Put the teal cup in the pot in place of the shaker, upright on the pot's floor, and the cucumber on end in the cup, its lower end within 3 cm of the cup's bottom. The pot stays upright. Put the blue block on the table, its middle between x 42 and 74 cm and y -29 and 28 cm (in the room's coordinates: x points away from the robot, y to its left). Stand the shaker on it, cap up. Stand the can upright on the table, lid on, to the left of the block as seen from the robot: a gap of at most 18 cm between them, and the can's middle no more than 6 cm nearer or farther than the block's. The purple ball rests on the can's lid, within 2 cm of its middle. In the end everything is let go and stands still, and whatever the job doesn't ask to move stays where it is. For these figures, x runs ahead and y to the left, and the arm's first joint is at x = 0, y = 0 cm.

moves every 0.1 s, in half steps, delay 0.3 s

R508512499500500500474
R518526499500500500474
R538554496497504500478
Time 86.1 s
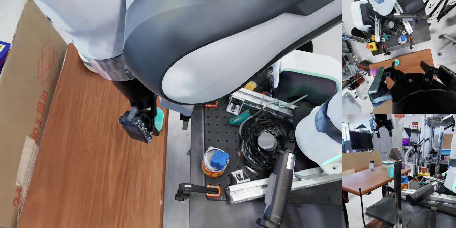C563 R496611309521598504471511405087e594504317

R552570494494508501489
R563584493492510501500
R566588492492510501500
R569592492492510501500
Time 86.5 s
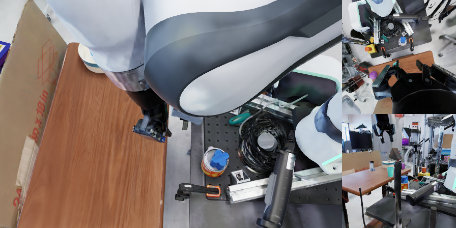C563 R502619308522597503469510405063e595504317

R569592492490510503500
R560584493490508503500
R555576494492508501500
R535554494497504500500
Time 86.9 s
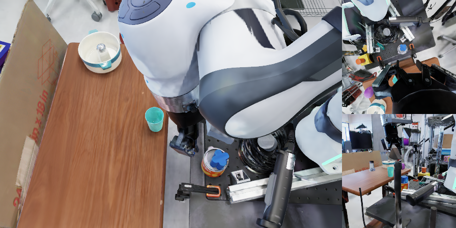C563 R516638307523597495462504408062e598504317

R521538496
R505514496
R501504498
hold
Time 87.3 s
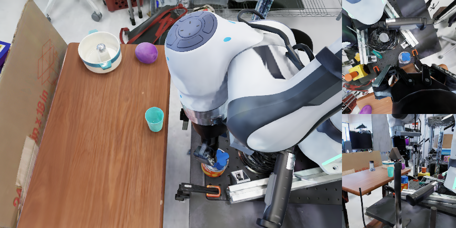C563 R526652306522597490458501409062e595504318

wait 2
R504520498
R508540493
R512560491
R512564491
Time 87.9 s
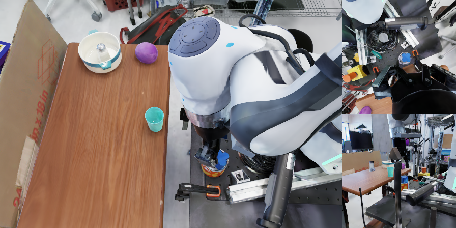C563 R527654306522597491458501409062e593504318

R509548494
R505532496
R501510498499500502460
R500500500497500500460
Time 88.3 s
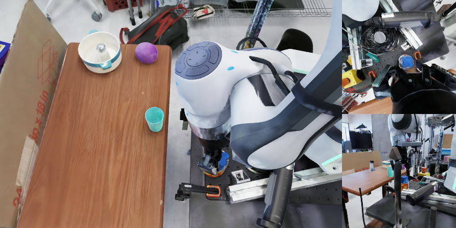C563 R529665304522597491458501409062e583506318

R500498500500500500460
R502498501500500500460
R502500501500500500462
R502500501500500500463
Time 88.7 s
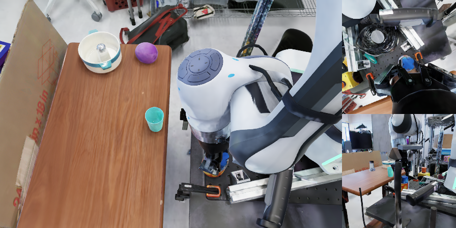C563 R530667304522597490458500409043e578507317

R502500501500500500463
R502500501500500500463
R500482500
R500464500
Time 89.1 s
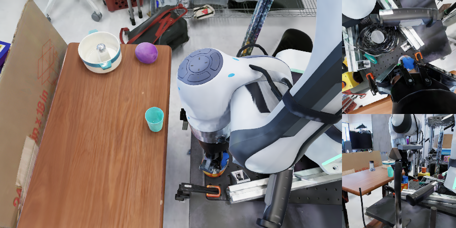C563 R530667304522597490458500409037e580506317

R476434515
R454422531
R424426548501498498490
R412438554500494497490
R401456558
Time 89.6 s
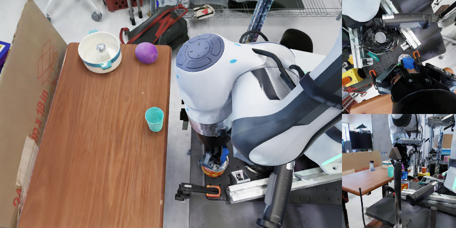C563 R527658305521597490458500409037e587505318

R396466562500496497490
R393480562501494498490
R393490562
R393506562501496498490
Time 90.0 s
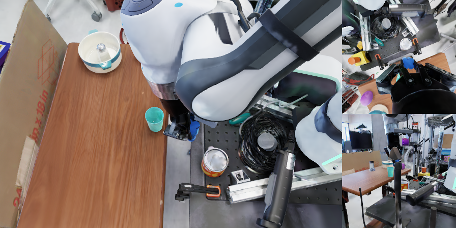C563 R508645317521597490460500408037e585505320

R392516564500494497490
R395536559
R398548558498496499490
R415566549500494500490
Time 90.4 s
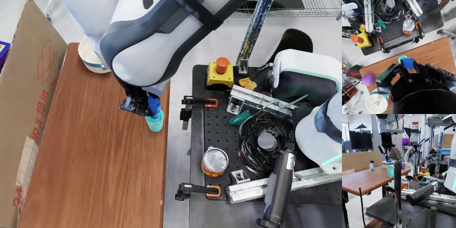C563 R485644330522597492463500407037e567511325

R430574540
R455562523
R472544514
R489514504
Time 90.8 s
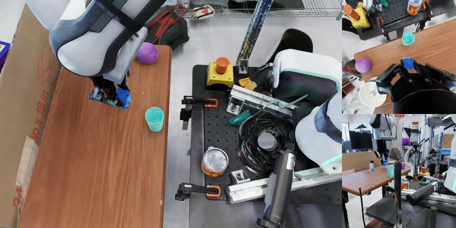C563 R466656342523597492466500406037e548522330

R497502500
hold
hold
hold
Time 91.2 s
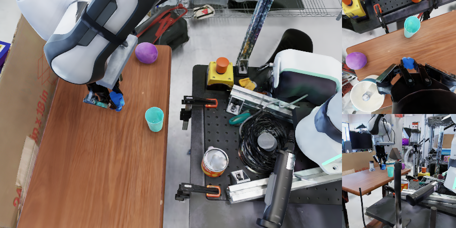C563 R462663344523597492466500406037e541528332

R500514500
R500528500
R497534500
R497530500
R497518500
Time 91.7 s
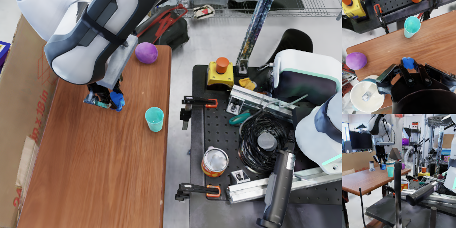C563 R462664344523597492466500406037e541529332

R497516500
R497512500
R497506500
hold
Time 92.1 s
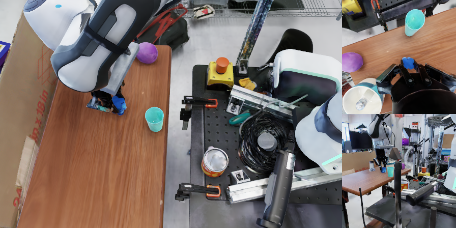C563 R462670344523597492466500406037e538531332

hold
R497500500500500500523
R497500500500500500523
R498500499500500500523
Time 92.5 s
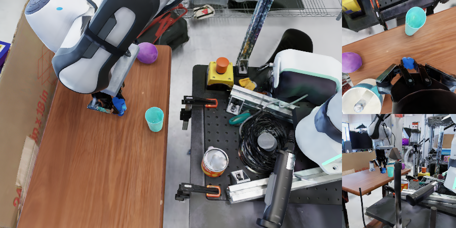C563 R462671344523597492466500406037e538532333

R500500500500500500515
R500500500500500500506
hold
hold
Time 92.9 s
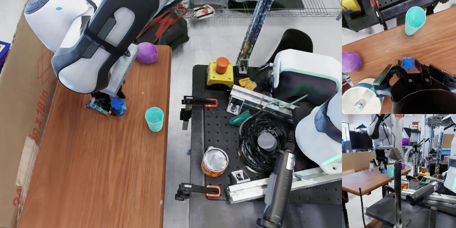C563 R462671344523597492467500406057e538532333

R500480500
R500460500
R494426518500496503488
R489410537502494504488
R478426576502488511491
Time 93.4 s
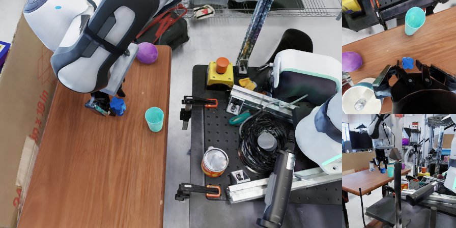C563 R461669344523597492467500406060e539531333

R466452602502480517500
R459472617503480520500
R457470613504480518500
R457468603504480518500
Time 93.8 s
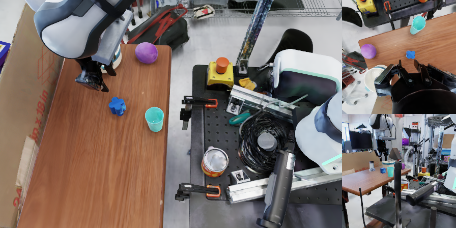C563 R457652356517599495474499403048e545525334

R460472600504482515500
R473496572503490510500
R479510544499496504500
R489512512
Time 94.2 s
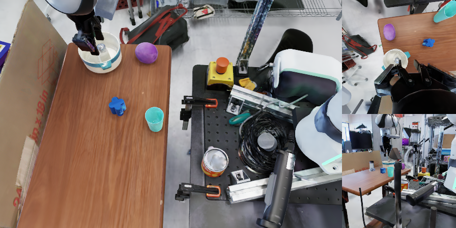C563 R448645380503600500489500401048e545527341

R493500502
R500494497
R501498496
hold
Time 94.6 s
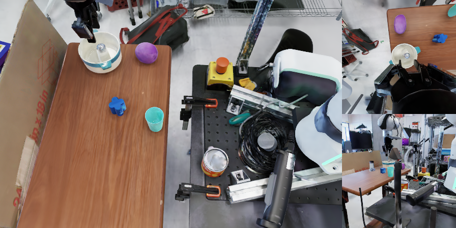C563 R445647389500600500492500400048e543530344

hold
hold
hold
hold
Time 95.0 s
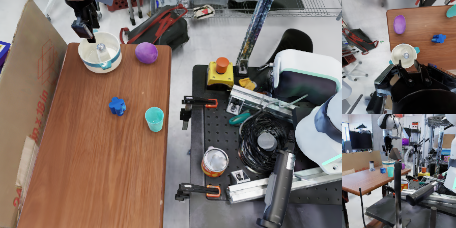C563 R445646388500600500492500400048e544530344

R506518495
R514534491
R513552492
R504556498
R499544502
R497532500
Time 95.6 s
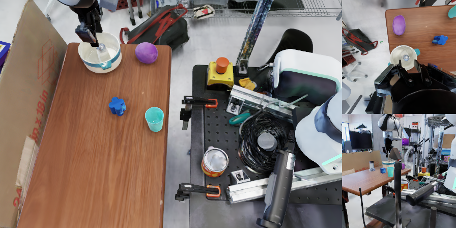C563 R447651387500600500492500400048e543531345

R497508500500500500460
R497500500500500500460
R500498500500500500460
R501500498500500500466
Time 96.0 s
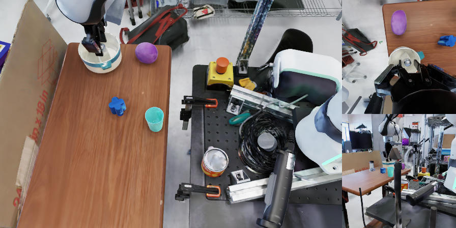C563 R447659387500600500492500400046e541534346

R501500498500500500476
R501500498500500500476
R501480498500500500476
R501460498
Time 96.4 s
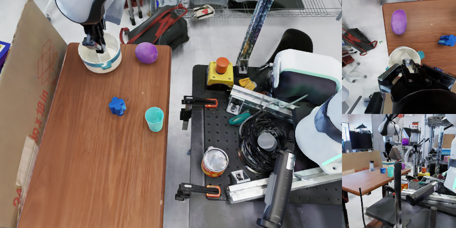C563 R447659387500600500492500400024e541534346

R501416498
R501390498
R511408453
R519446409
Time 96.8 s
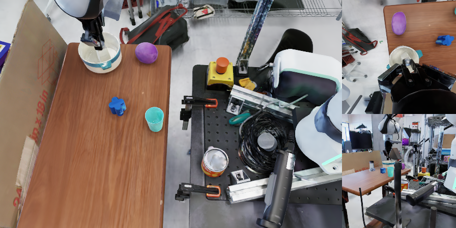C563 R447653387499600500492500400024e543531344

R525498374
R527516378
R527520388
R525516391
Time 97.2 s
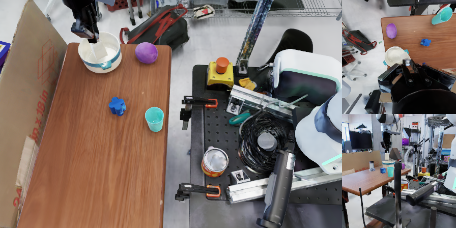C563 R449637374500600499492499400024e551522338

R516506419
R511504448
R502502487
hold
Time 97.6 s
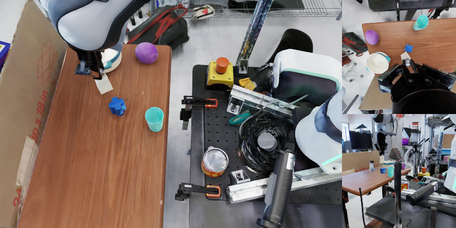C563 R455641349500600499492499400024e556517331

hold
hold
R516506499
R532516497
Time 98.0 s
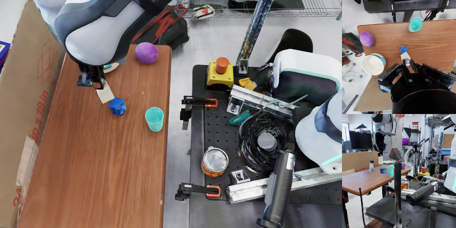C563 R456641345500600500492500400024e557516329

R530532497
R513540500
R499536502
R499526502
R499506502
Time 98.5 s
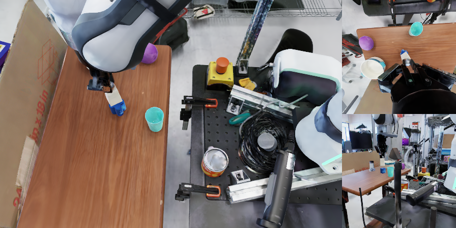C563 R460646344500600500492500400024e558515329

hold
hold
hold
R500500500500500500526
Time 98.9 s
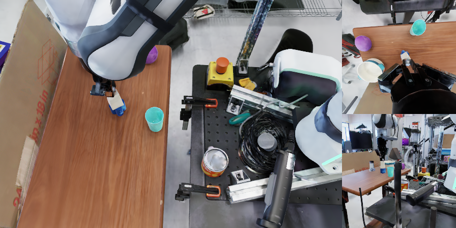C563 R460650345500600500492500400024e556517330

R500498500500500500526
R500498500500500500526
R500500500500500500517
R500502500501500498508
hold
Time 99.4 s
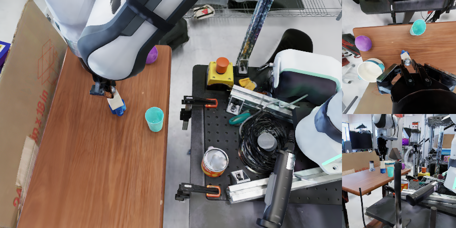C563 R460650345500600500492500400038e556517330

hold
hold
R500482500
R501464498
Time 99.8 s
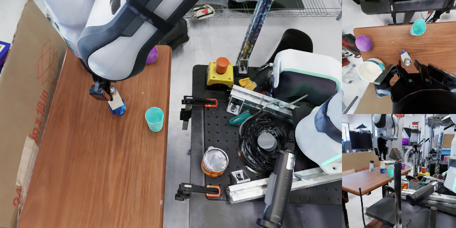C563 R460650345500600500492500400050e556517330

R520442490500500500522
R539434482500500500522
R572484464499500502518
R595534454499500502509
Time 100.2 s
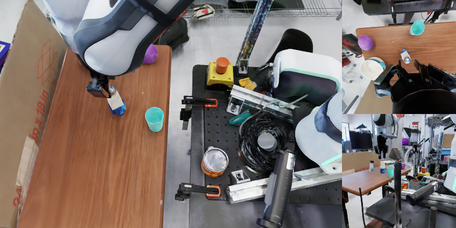C563 R460645345500600501492501400052e559515329

R601564453
R589548459
R561522473
R540516480
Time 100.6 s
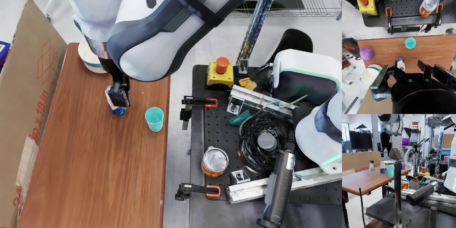C563 R476644337500600500492500400072e570509325

R514508491
R504502498
hold
hold
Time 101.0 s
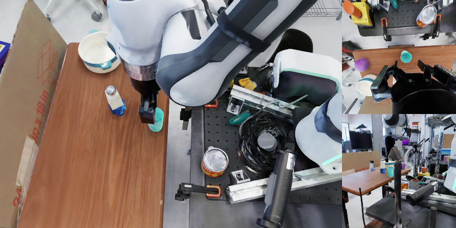C563 R488650332500600500492500400072e575507323

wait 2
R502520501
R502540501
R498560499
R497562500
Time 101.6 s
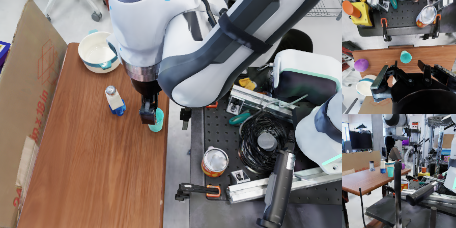C563 R488650332499600500492500400072e574508324

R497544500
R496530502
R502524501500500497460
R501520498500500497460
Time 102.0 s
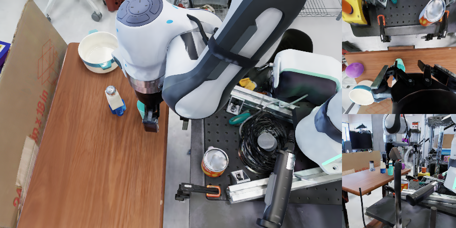C563 R488661332499600500492500400072e567510325

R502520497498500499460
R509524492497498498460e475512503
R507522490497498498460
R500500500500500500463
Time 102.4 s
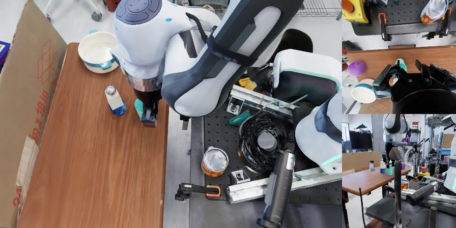C563 R487660333499600501492501400053e567511326

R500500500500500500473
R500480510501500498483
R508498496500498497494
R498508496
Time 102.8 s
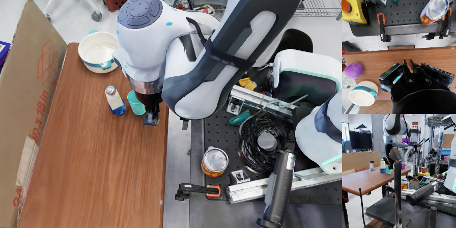C563 R488661333499600501492501400012e566511326

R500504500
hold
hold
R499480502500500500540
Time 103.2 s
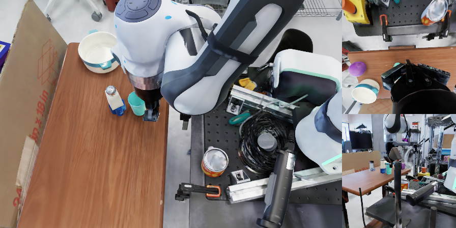C563 R488660334500600501492501400000e567510325

R496460502500500500540
R465456529498500499540
R435468553497500500540
R434490558498500499540
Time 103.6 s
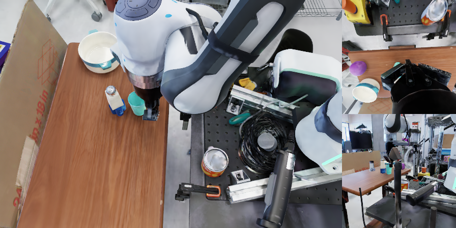C563 R488657334499600501492501400009e568510326

R455498536498500499539
R484496505498500499529
R496496499500500500520
R501502498500500500510
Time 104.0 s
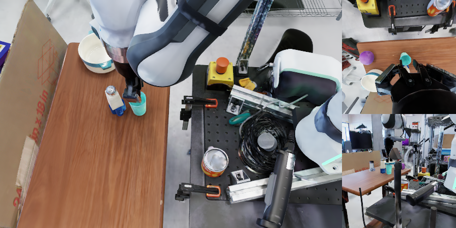C563 R477652344499600500492500400048e566511328

hold
hold
hold
hold
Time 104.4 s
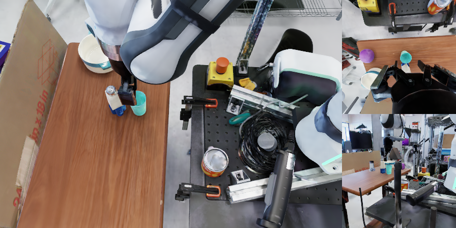C563 R476651344499600500492500400072e565512328

R501520498
R501540498
R500558497
R497560500
R497542500
R498530503
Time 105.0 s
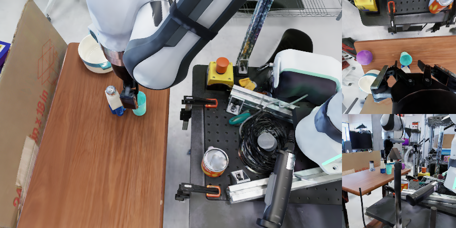C563 R476656344499600500492500400072e562513329

R498510503500500500460
R499502502500500500460
R497498500500498500460
R500498500500498500460
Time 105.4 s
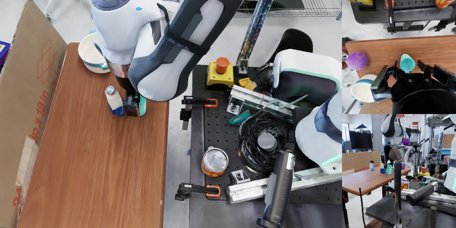C563 R476665344499600500492500400071e556516330

R500500500501500498460
R500500500501500498460
R500500500500500500460
R499480502
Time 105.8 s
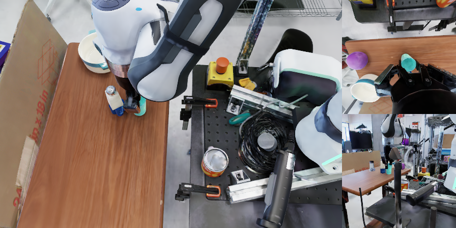C563 R476665344499600500493500400049e556517330

R500462503
R511436536
R518428569
R511438608
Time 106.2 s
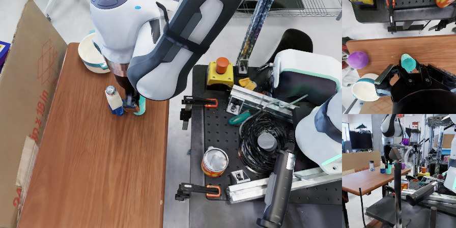C563 R475663344499600500492500400049e558516330

R497450613
R467462610
R449464607
R418472591
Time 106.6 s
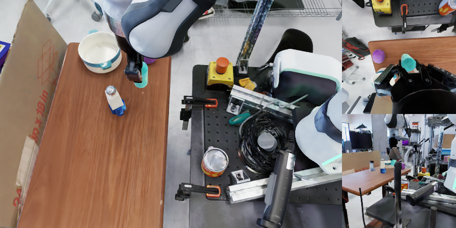C563 R478649361498600500492500400049e566512332

R401480578
R389496551
R388508535
R418520516
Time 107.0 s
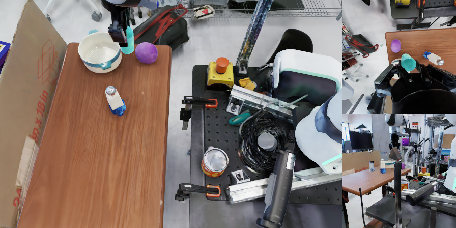C563 R465641383498600500492500400049e559517338

R448522506
R483512500
R496500499
hold
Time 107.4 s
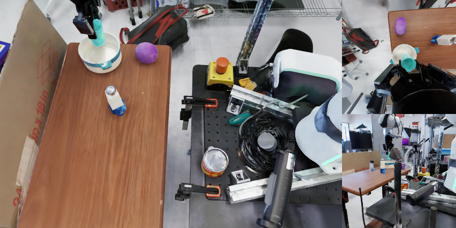C563 R446644389499600500493500400049e545528344

hold
hold
hold
R500518500
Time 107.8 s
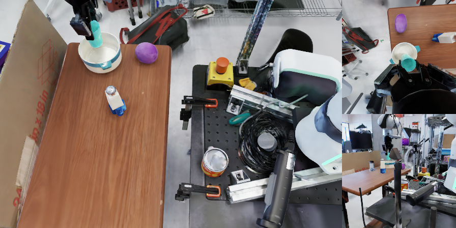C563 R444645389499600500493500400049e543530344

R500536500
R497568500
R496586502
R496570502
R496546502
R497520500
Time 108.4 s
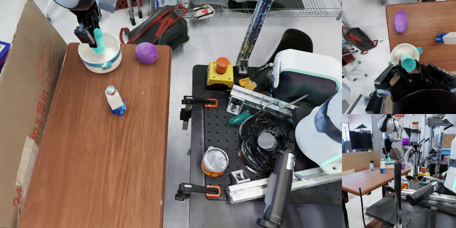C563 R445654389499600500493500400049e541533345

R497518500
R497514500
R496504502
R499506502
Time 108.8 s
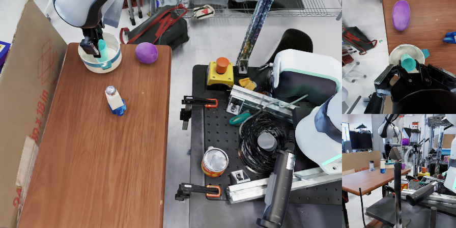C563 R445664389499600500493500400049e538537347

R499506502
R499506502
R499506502
R499506502
R500504500
R500504500
R500504500
R500504500
R500504500
R500504500
R500504500500500500519
R500504500500500500520
R500504500500500500519
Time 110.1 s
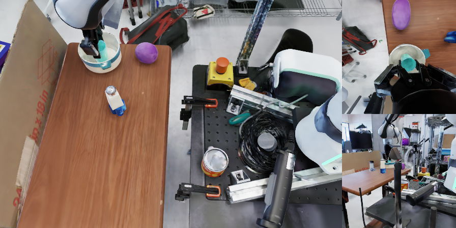C563 R444664389499600500492500400049e537538347

R499500502500500500513
R499492502
R501494498
hold
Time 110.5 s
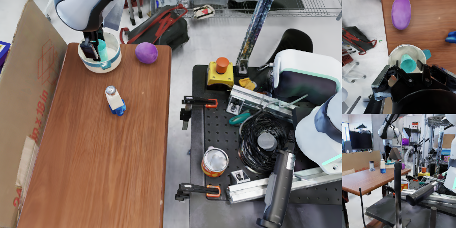C563 R444665389499600500492500400067e537539347

hold
hold
hold
hold
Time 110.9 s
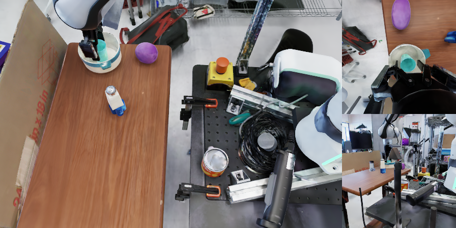C563 R444665389499600500493500400069e537538347

R502482501
R502462501
R525436487501500498519
R547426471500500497519
R582450444499500494516
R600478430499500494506
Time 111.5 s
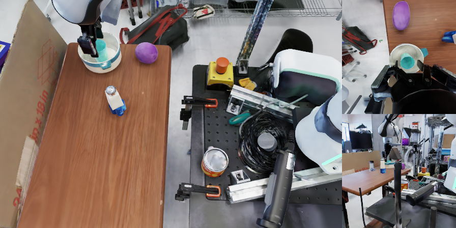C563 R445659389499600500492500400070e540535346

R608502421500500493500
R600500420500500493500
R596500420500500493500
R594504418500500493500
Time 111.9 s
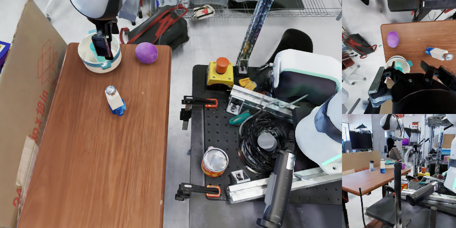C563 R462650377503600499492499400088e552522339

R596512412500500493500
R590510410500500493500
R586510410500500493500
R584512408500500493500
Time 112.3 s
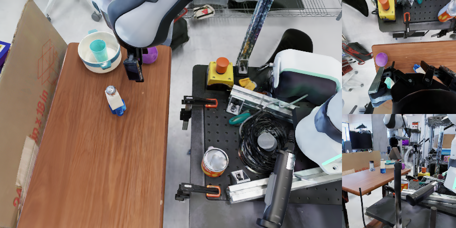C563 R483651359510600499492499400088e564513332

R580516405500500493500
R576518402499500492500
R572520399499500492500
R569520399499500492500
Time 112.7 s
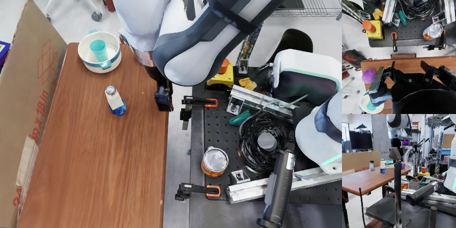C563 R501654340516599499493500400088e575508325

R563524400
R555526404500502497500
R536522432
R519518454
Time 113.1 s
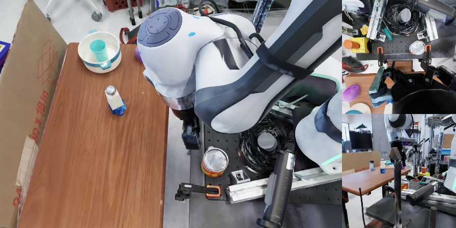C563 R517658318522597499493500400088e580506320

R505510484
R502506494
hold
hold
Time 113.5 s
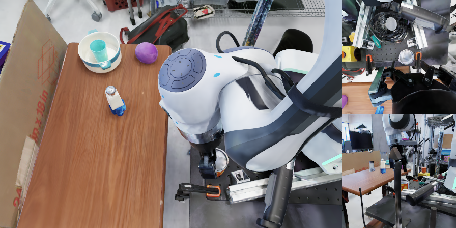C563 R525662306523597499492500400088e581506317

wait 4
R503506500498506499500
R504512501498514499500
R506522502500530500500
R506528502502542501500
R507532500500546500500
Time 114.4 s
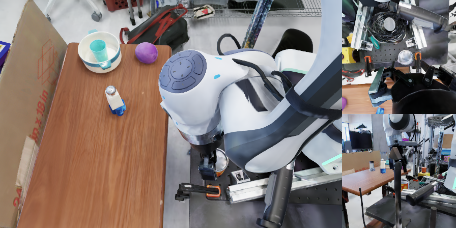C563 R525663305524597497489500401088e579506317

R506532499499546502500
R508538496499526502500
R512544494500508500500
R506538492
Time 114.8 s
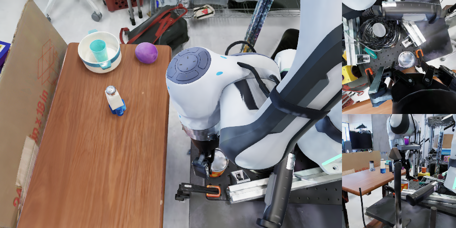C563 R526669306522597490458500409088e574508318

R502528494
R501510496500500503460
R501502498502500501460
R501498498500500500460
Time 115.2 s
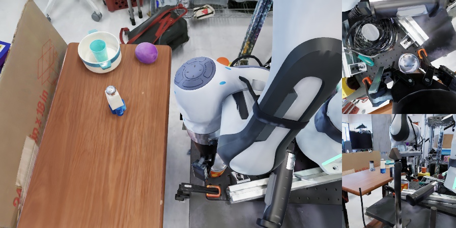C563 R528677305521597488451500413088e566511319

R500498500500500500460
R500500500500500500460
R500500500500500500460
R500500500500500500460
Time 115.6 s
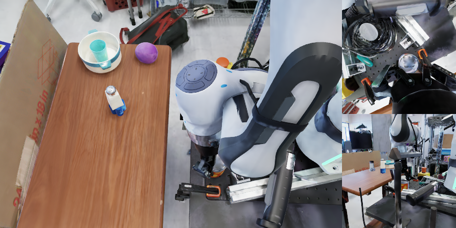C563 R528677305520597488451500413065e565511319

R500480500
R500460500
R487420500
R473398502
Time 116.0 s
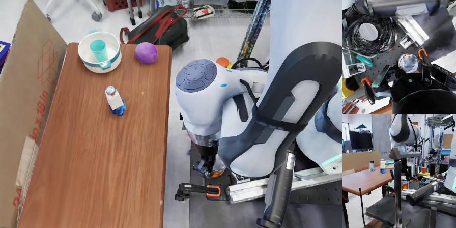C563 R528677305520597488451500413065e567510319

R424424505501494498490
R384466510500490497490
R359504511500490497490
R362504513500488497490
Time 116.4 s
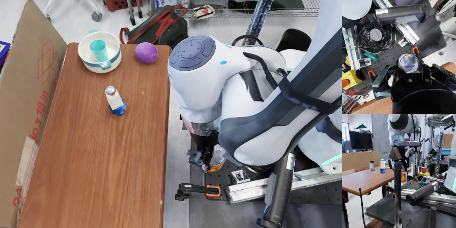C563 R523661305519597489452499412065e580506318

R367490510501488498490
R368490508501488498490
R370504512501490498490
R378512508500490497490
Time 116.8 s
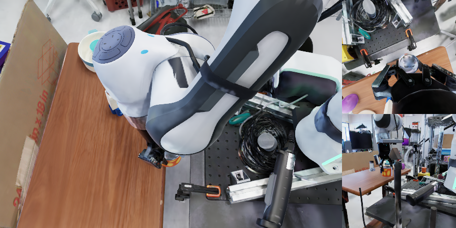C563 R495659307521597490460499408065e564512321

R414516505500494497490
R445522503
R482514501
R494502498
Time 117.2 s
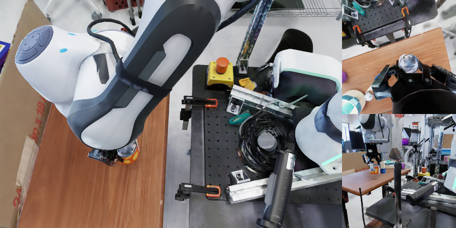C563 R469660309522597492466499406065e549521323

R500494500
hold
hold
hold
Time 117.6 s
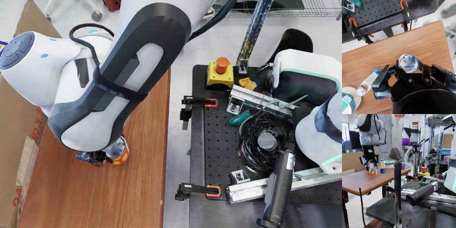C563 R464662309523597492467500406065e543525324

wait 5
R500512503
R502524507
R502528507
R500522503
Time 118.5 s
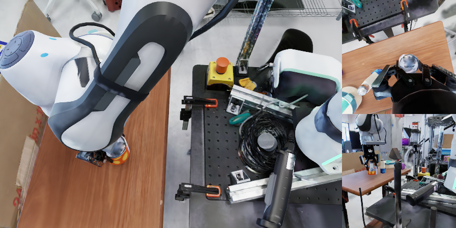C563 R465662309523597492467500406065e543525323

R500514500
R500514500
R500510500
hold
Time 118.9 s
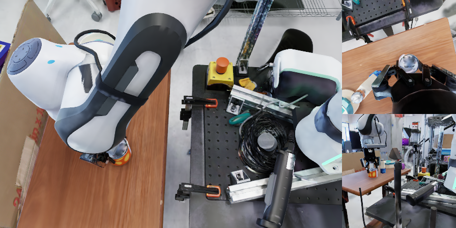C563 R465667310523597492467500406065e541527324

hold
hold
R500500500499500502523
R500500500499500502523
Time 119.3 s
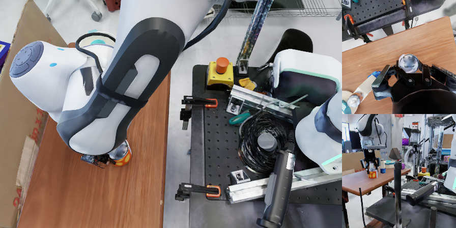C563 R465669310523597492467500406065e541528324

R500500500500500500523
R501498498500500500515
R500498497500500500506
hold
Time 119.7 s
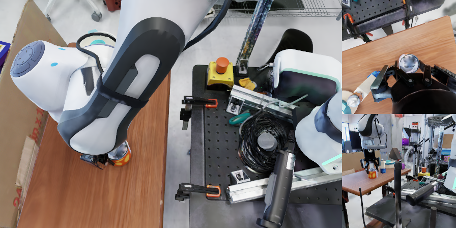C563 R465669311522597492467500406077e541528324

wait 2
R500478500
R502458501
R530432510501494496460
R558426519499490492460
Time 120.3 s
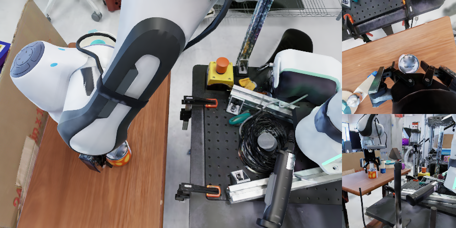C563 R465668310522597492467500406088e542527324

R593462533500478483460
R611500539501468476461
R617530541502466471471
R610526540501466473482
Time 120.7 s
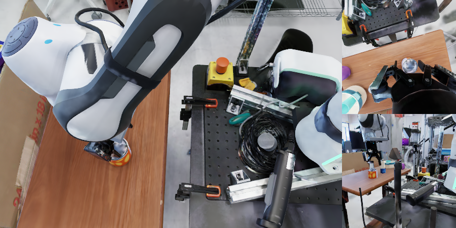C563 R473655313528596494473501404068e549520324

R610520543501466473492
R613520543501466473500
R614524541502466474500
R611524542502466474500
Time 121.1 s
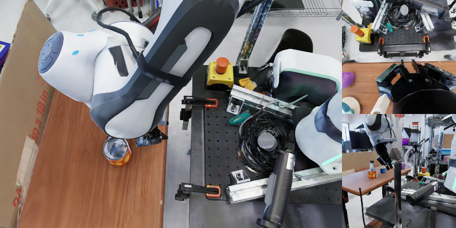C563 R498659321548588503499504400034e552518324

R605530540500468477500
R599536538501472478500
R567540528501484488500
R538540516501492496500
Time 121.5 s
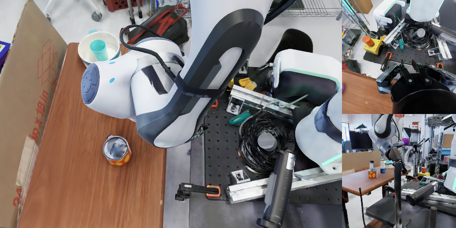C563 R523664330562576518525502403034e553518324

R508518509
R502504504
R497498500
R499500502
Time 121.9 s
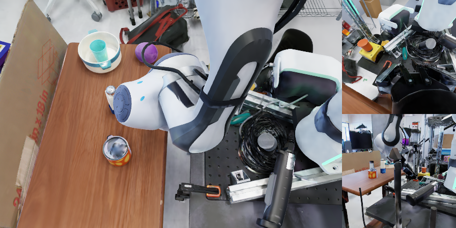C563 R536672335566571525535500406034e550520325

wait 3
R512516504
R526530509
R538542513
R536542515
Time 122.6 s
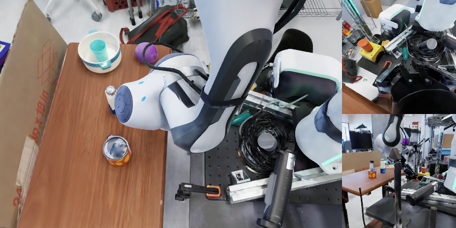C563 R536672335566571525536500407034e549520325

R522526511
R511516506
R506508502
R510510503
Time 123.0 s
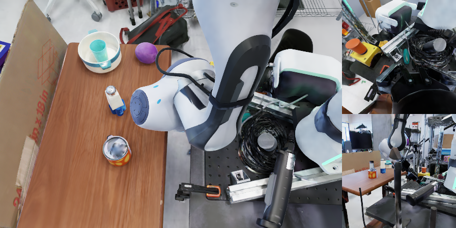C563 R543679338566571525536500407034e546523326

R508508503499500502466
R500502500499500502466
R497498500500500500469
R500498500500498500480
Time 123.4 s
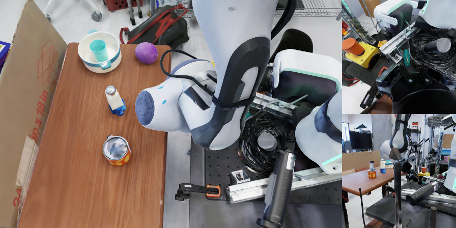C563 R545682338566571525536500407033e545524327

R500500500500500500483
R501500498500500500483
R501500498500500500483
R488486493
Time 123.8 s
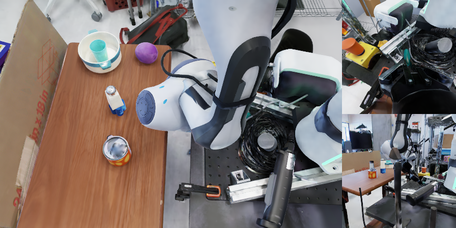C563 R545682339565571526536500407017e545524327

R476472489
R448442483
R429426481499500502490
R407426500496504515490
R403436522492506527490
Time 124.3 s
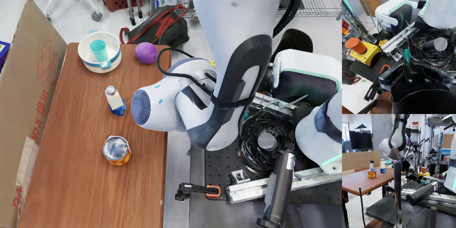C563 R541678337565572526536501407017e548522326

R411452545489508537490
R414462550490508543490
R416468552490506543490
R416468554490506543490
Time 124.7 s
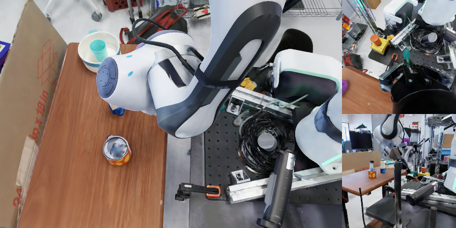C563 R521663339554581521533503406017e558515325

R417468557490508543490
R417468557490508543490
R417468557489508542490
R414468558489506544490
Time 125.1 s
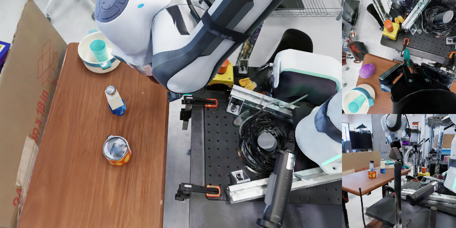C563 R501655350526596513526506404017e568510328

R413468559489506544490
R415468556489508544490
R411470555489508542490
R408470556489506544490
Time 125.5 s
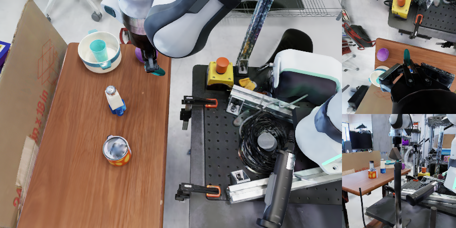C563 R483648363493600505518506402017e571509331

R407474553490506543490
R443486532494504528490
R440486533492502527490
R460488520496502519490
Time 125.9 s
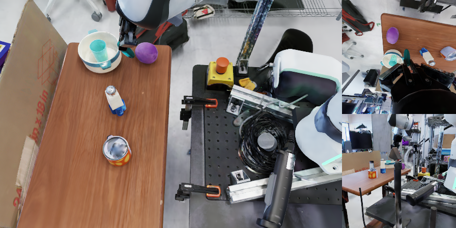C563 R464641376463593500510504401017e568511335

R435492539496502522490
R423504545494504521490
R424512540497504518490
R454524531498500509490
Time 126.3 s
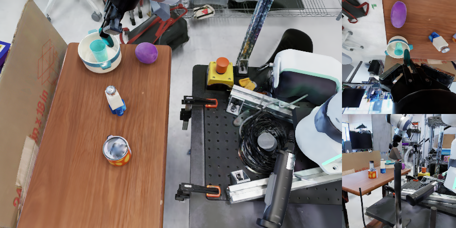C563 R453638383447585497507501400017e563515341

R484516505
R491498498
R500496500
hold
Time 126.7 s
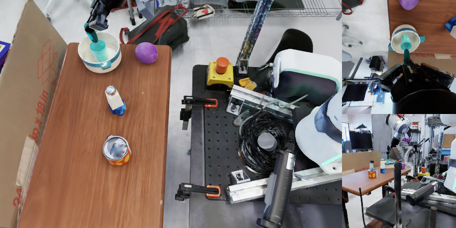C563 R442641390439579496506500400017e557522349

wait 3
R502514501
R503528500
R506550502
R505562504
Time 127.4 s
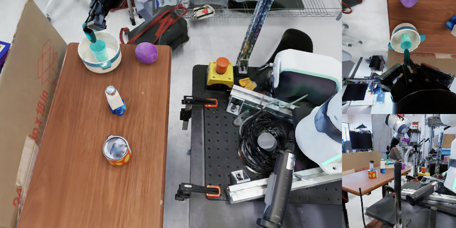C563 R441641389439579496506500400017e556522350

R503550502
R500532503
R497514500
R500516500
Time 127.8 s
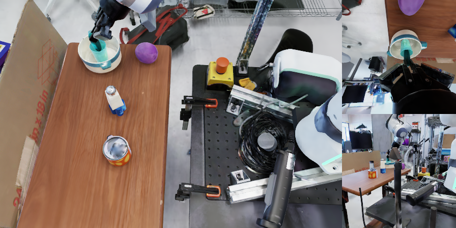C563 R443651389439579496506500400017e554526355

R500512503
R499504504
hold
hold
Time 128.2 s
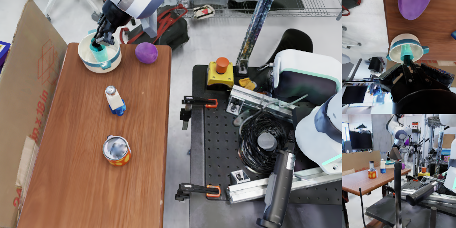C563 R444656389439579496506500400017e553529358

hold
R501500498501500498523
R501500498501500498523
R500500500500500500523
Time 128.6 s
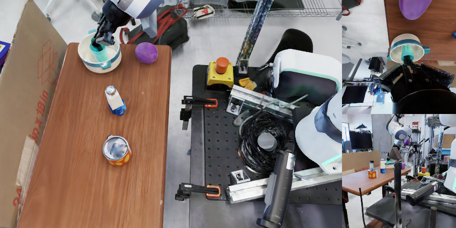C563 R443656390439579496506500400017e553530359

R500500500500500500513
hold
hold
hold
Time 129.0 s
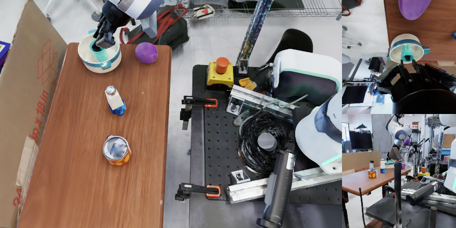C563 R443656390439579497506500400038e553530358

hold
hold
R499484502
R500466500
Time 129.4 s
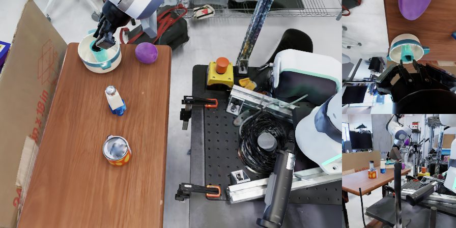C563 R443656389439579496506500400040e553529358

R528460499500500487540
R557466498499500474540
R581490496501500458538
R586508500503500452529
R591524506504500448519
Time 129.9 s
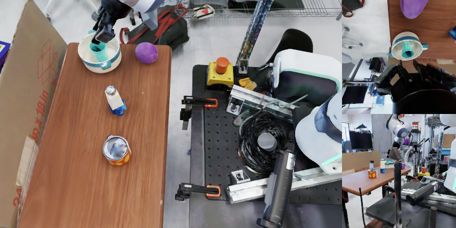C563 R446649390443582497506500400049e555525352

R588518509503502450509
R580508508502502454500
R574508506503500457500
R555508504502500474500
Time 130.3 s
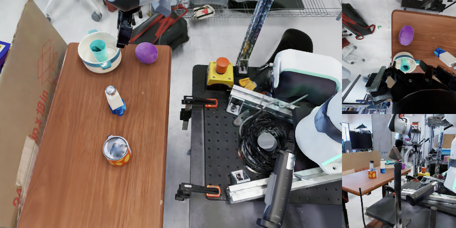C563 R464651390474597498506500400082e557519341

R540508503501500488500
R522504501
R508500499
hold
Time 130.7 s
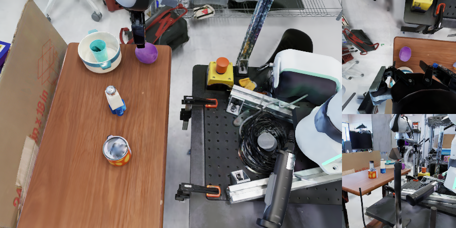C563 R478653391499600500506500400082e557518338

hold
hold
R500522500
R498546499
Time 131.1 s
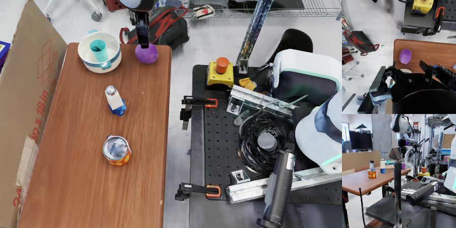C563 R480654392499600500506500400082e557518339

R497570500
R496574502
R496550502
R496530502
R496508499500500500460
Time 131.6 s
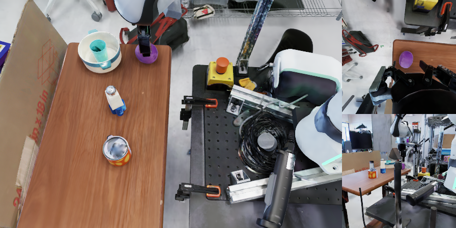C563 R480664391500600500506500400082e552521340

R497502500500500500460
R497500500500500500460
R500500500500502500460
R500500500500502500460
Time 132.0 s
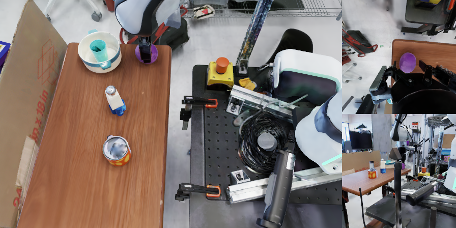C563 R480670391500600500506500400074e548525342

R500500500500500500460
R500500500500500500460
R500500500500500500460
R500480500500500500460
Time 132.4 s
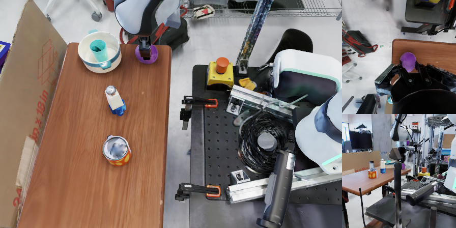C563 R480670391500600500506500400045e548525342

R500462500
R514438468
R528430436
R536446397
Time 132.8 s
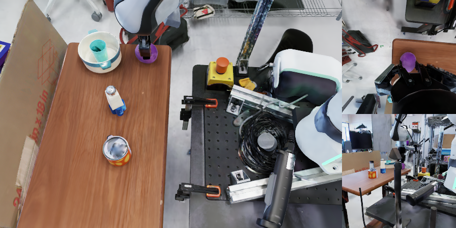C563 R479668392499600500506500400045e550523341

R533464384
R522482378
R509484379
R493484380
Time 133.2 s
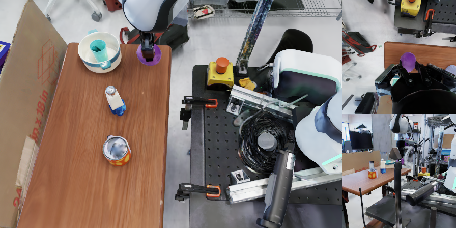C563 R484656376500600499506499400045e561514334

R483486380
R467486382
R460486384
R442484394
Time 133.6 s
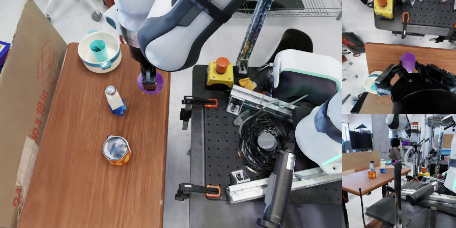C563 R485652350499600500506500400044e569510327

R432486401
R424488415
R421488425
R438492453
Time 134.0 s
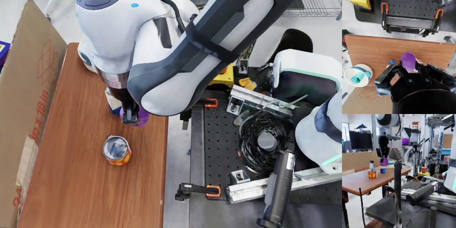C563 R475649325499600500506500400044e567510321

R456498472
R483500492
R495498496
hold
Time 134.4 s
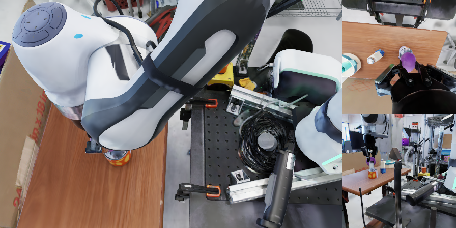C563 R461647311499600500506500400045e558514318

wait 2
R518508503
R536518505
R531536506
R513548502
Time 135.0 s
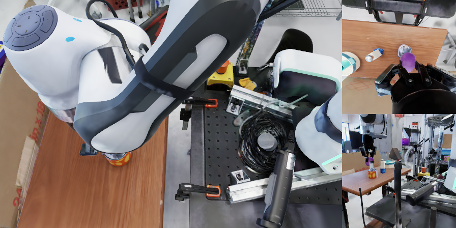C563 R460648310500600500506500400045e557515318

R497542500
R496530499
R497506500
hold
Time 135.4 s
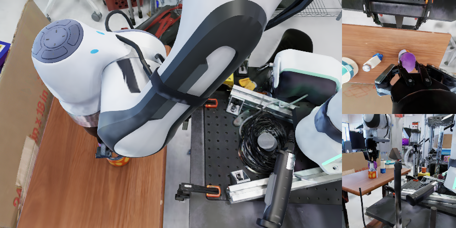C563 R465655311500600500506500400044e556516318

hold
hold
R499500502500500500540
R499498502500500500540
R498498499500500500540
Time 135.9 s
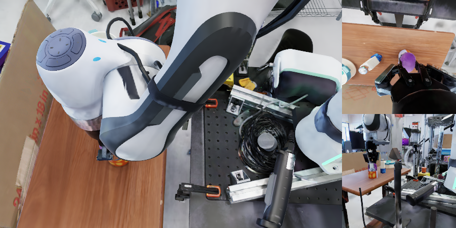C563 R465657311500600500506500400044e554517317

R498500499500500500535
R500484500500500500525
R500466503500500500515
R502430501500500500505
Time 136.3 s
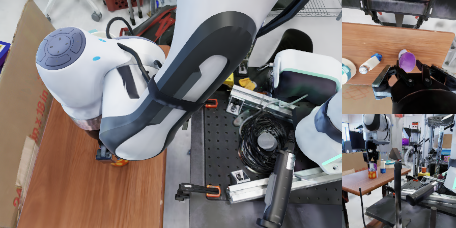C563 R464657311499600500506500400067e555516318

R503410500
R503426500
R503452500
R500488500
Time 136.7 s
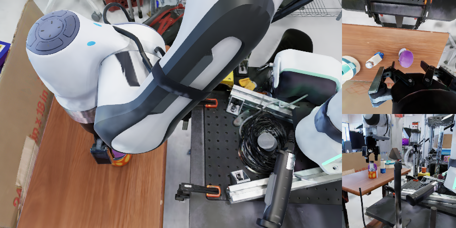C563 R464647311499600500506500400088e559514318

hold
hold
hold
hold
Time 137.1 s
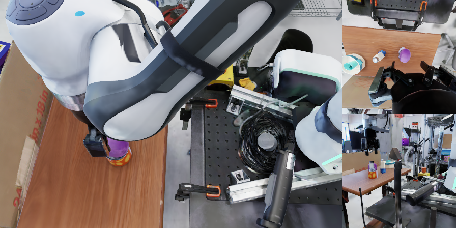C563 R464638311499600500506500400088e566511318

hold
hold
hold
hold
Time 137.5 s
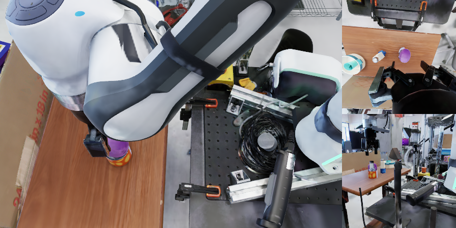C563 R464639311499600500506500400088e565511319

hold
hold
hold
hold
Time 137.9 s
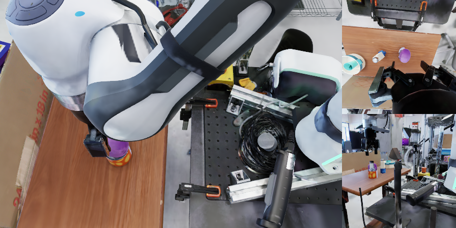C563 R464639311499600500506500400088e565511319

hold
hold
hold
hold
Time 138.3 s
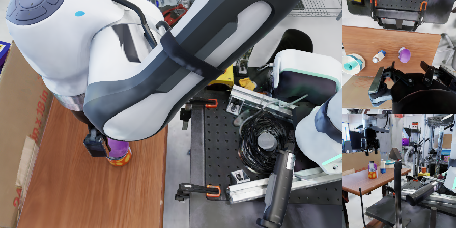C563 R464639311499600500506500400088e565511319

done
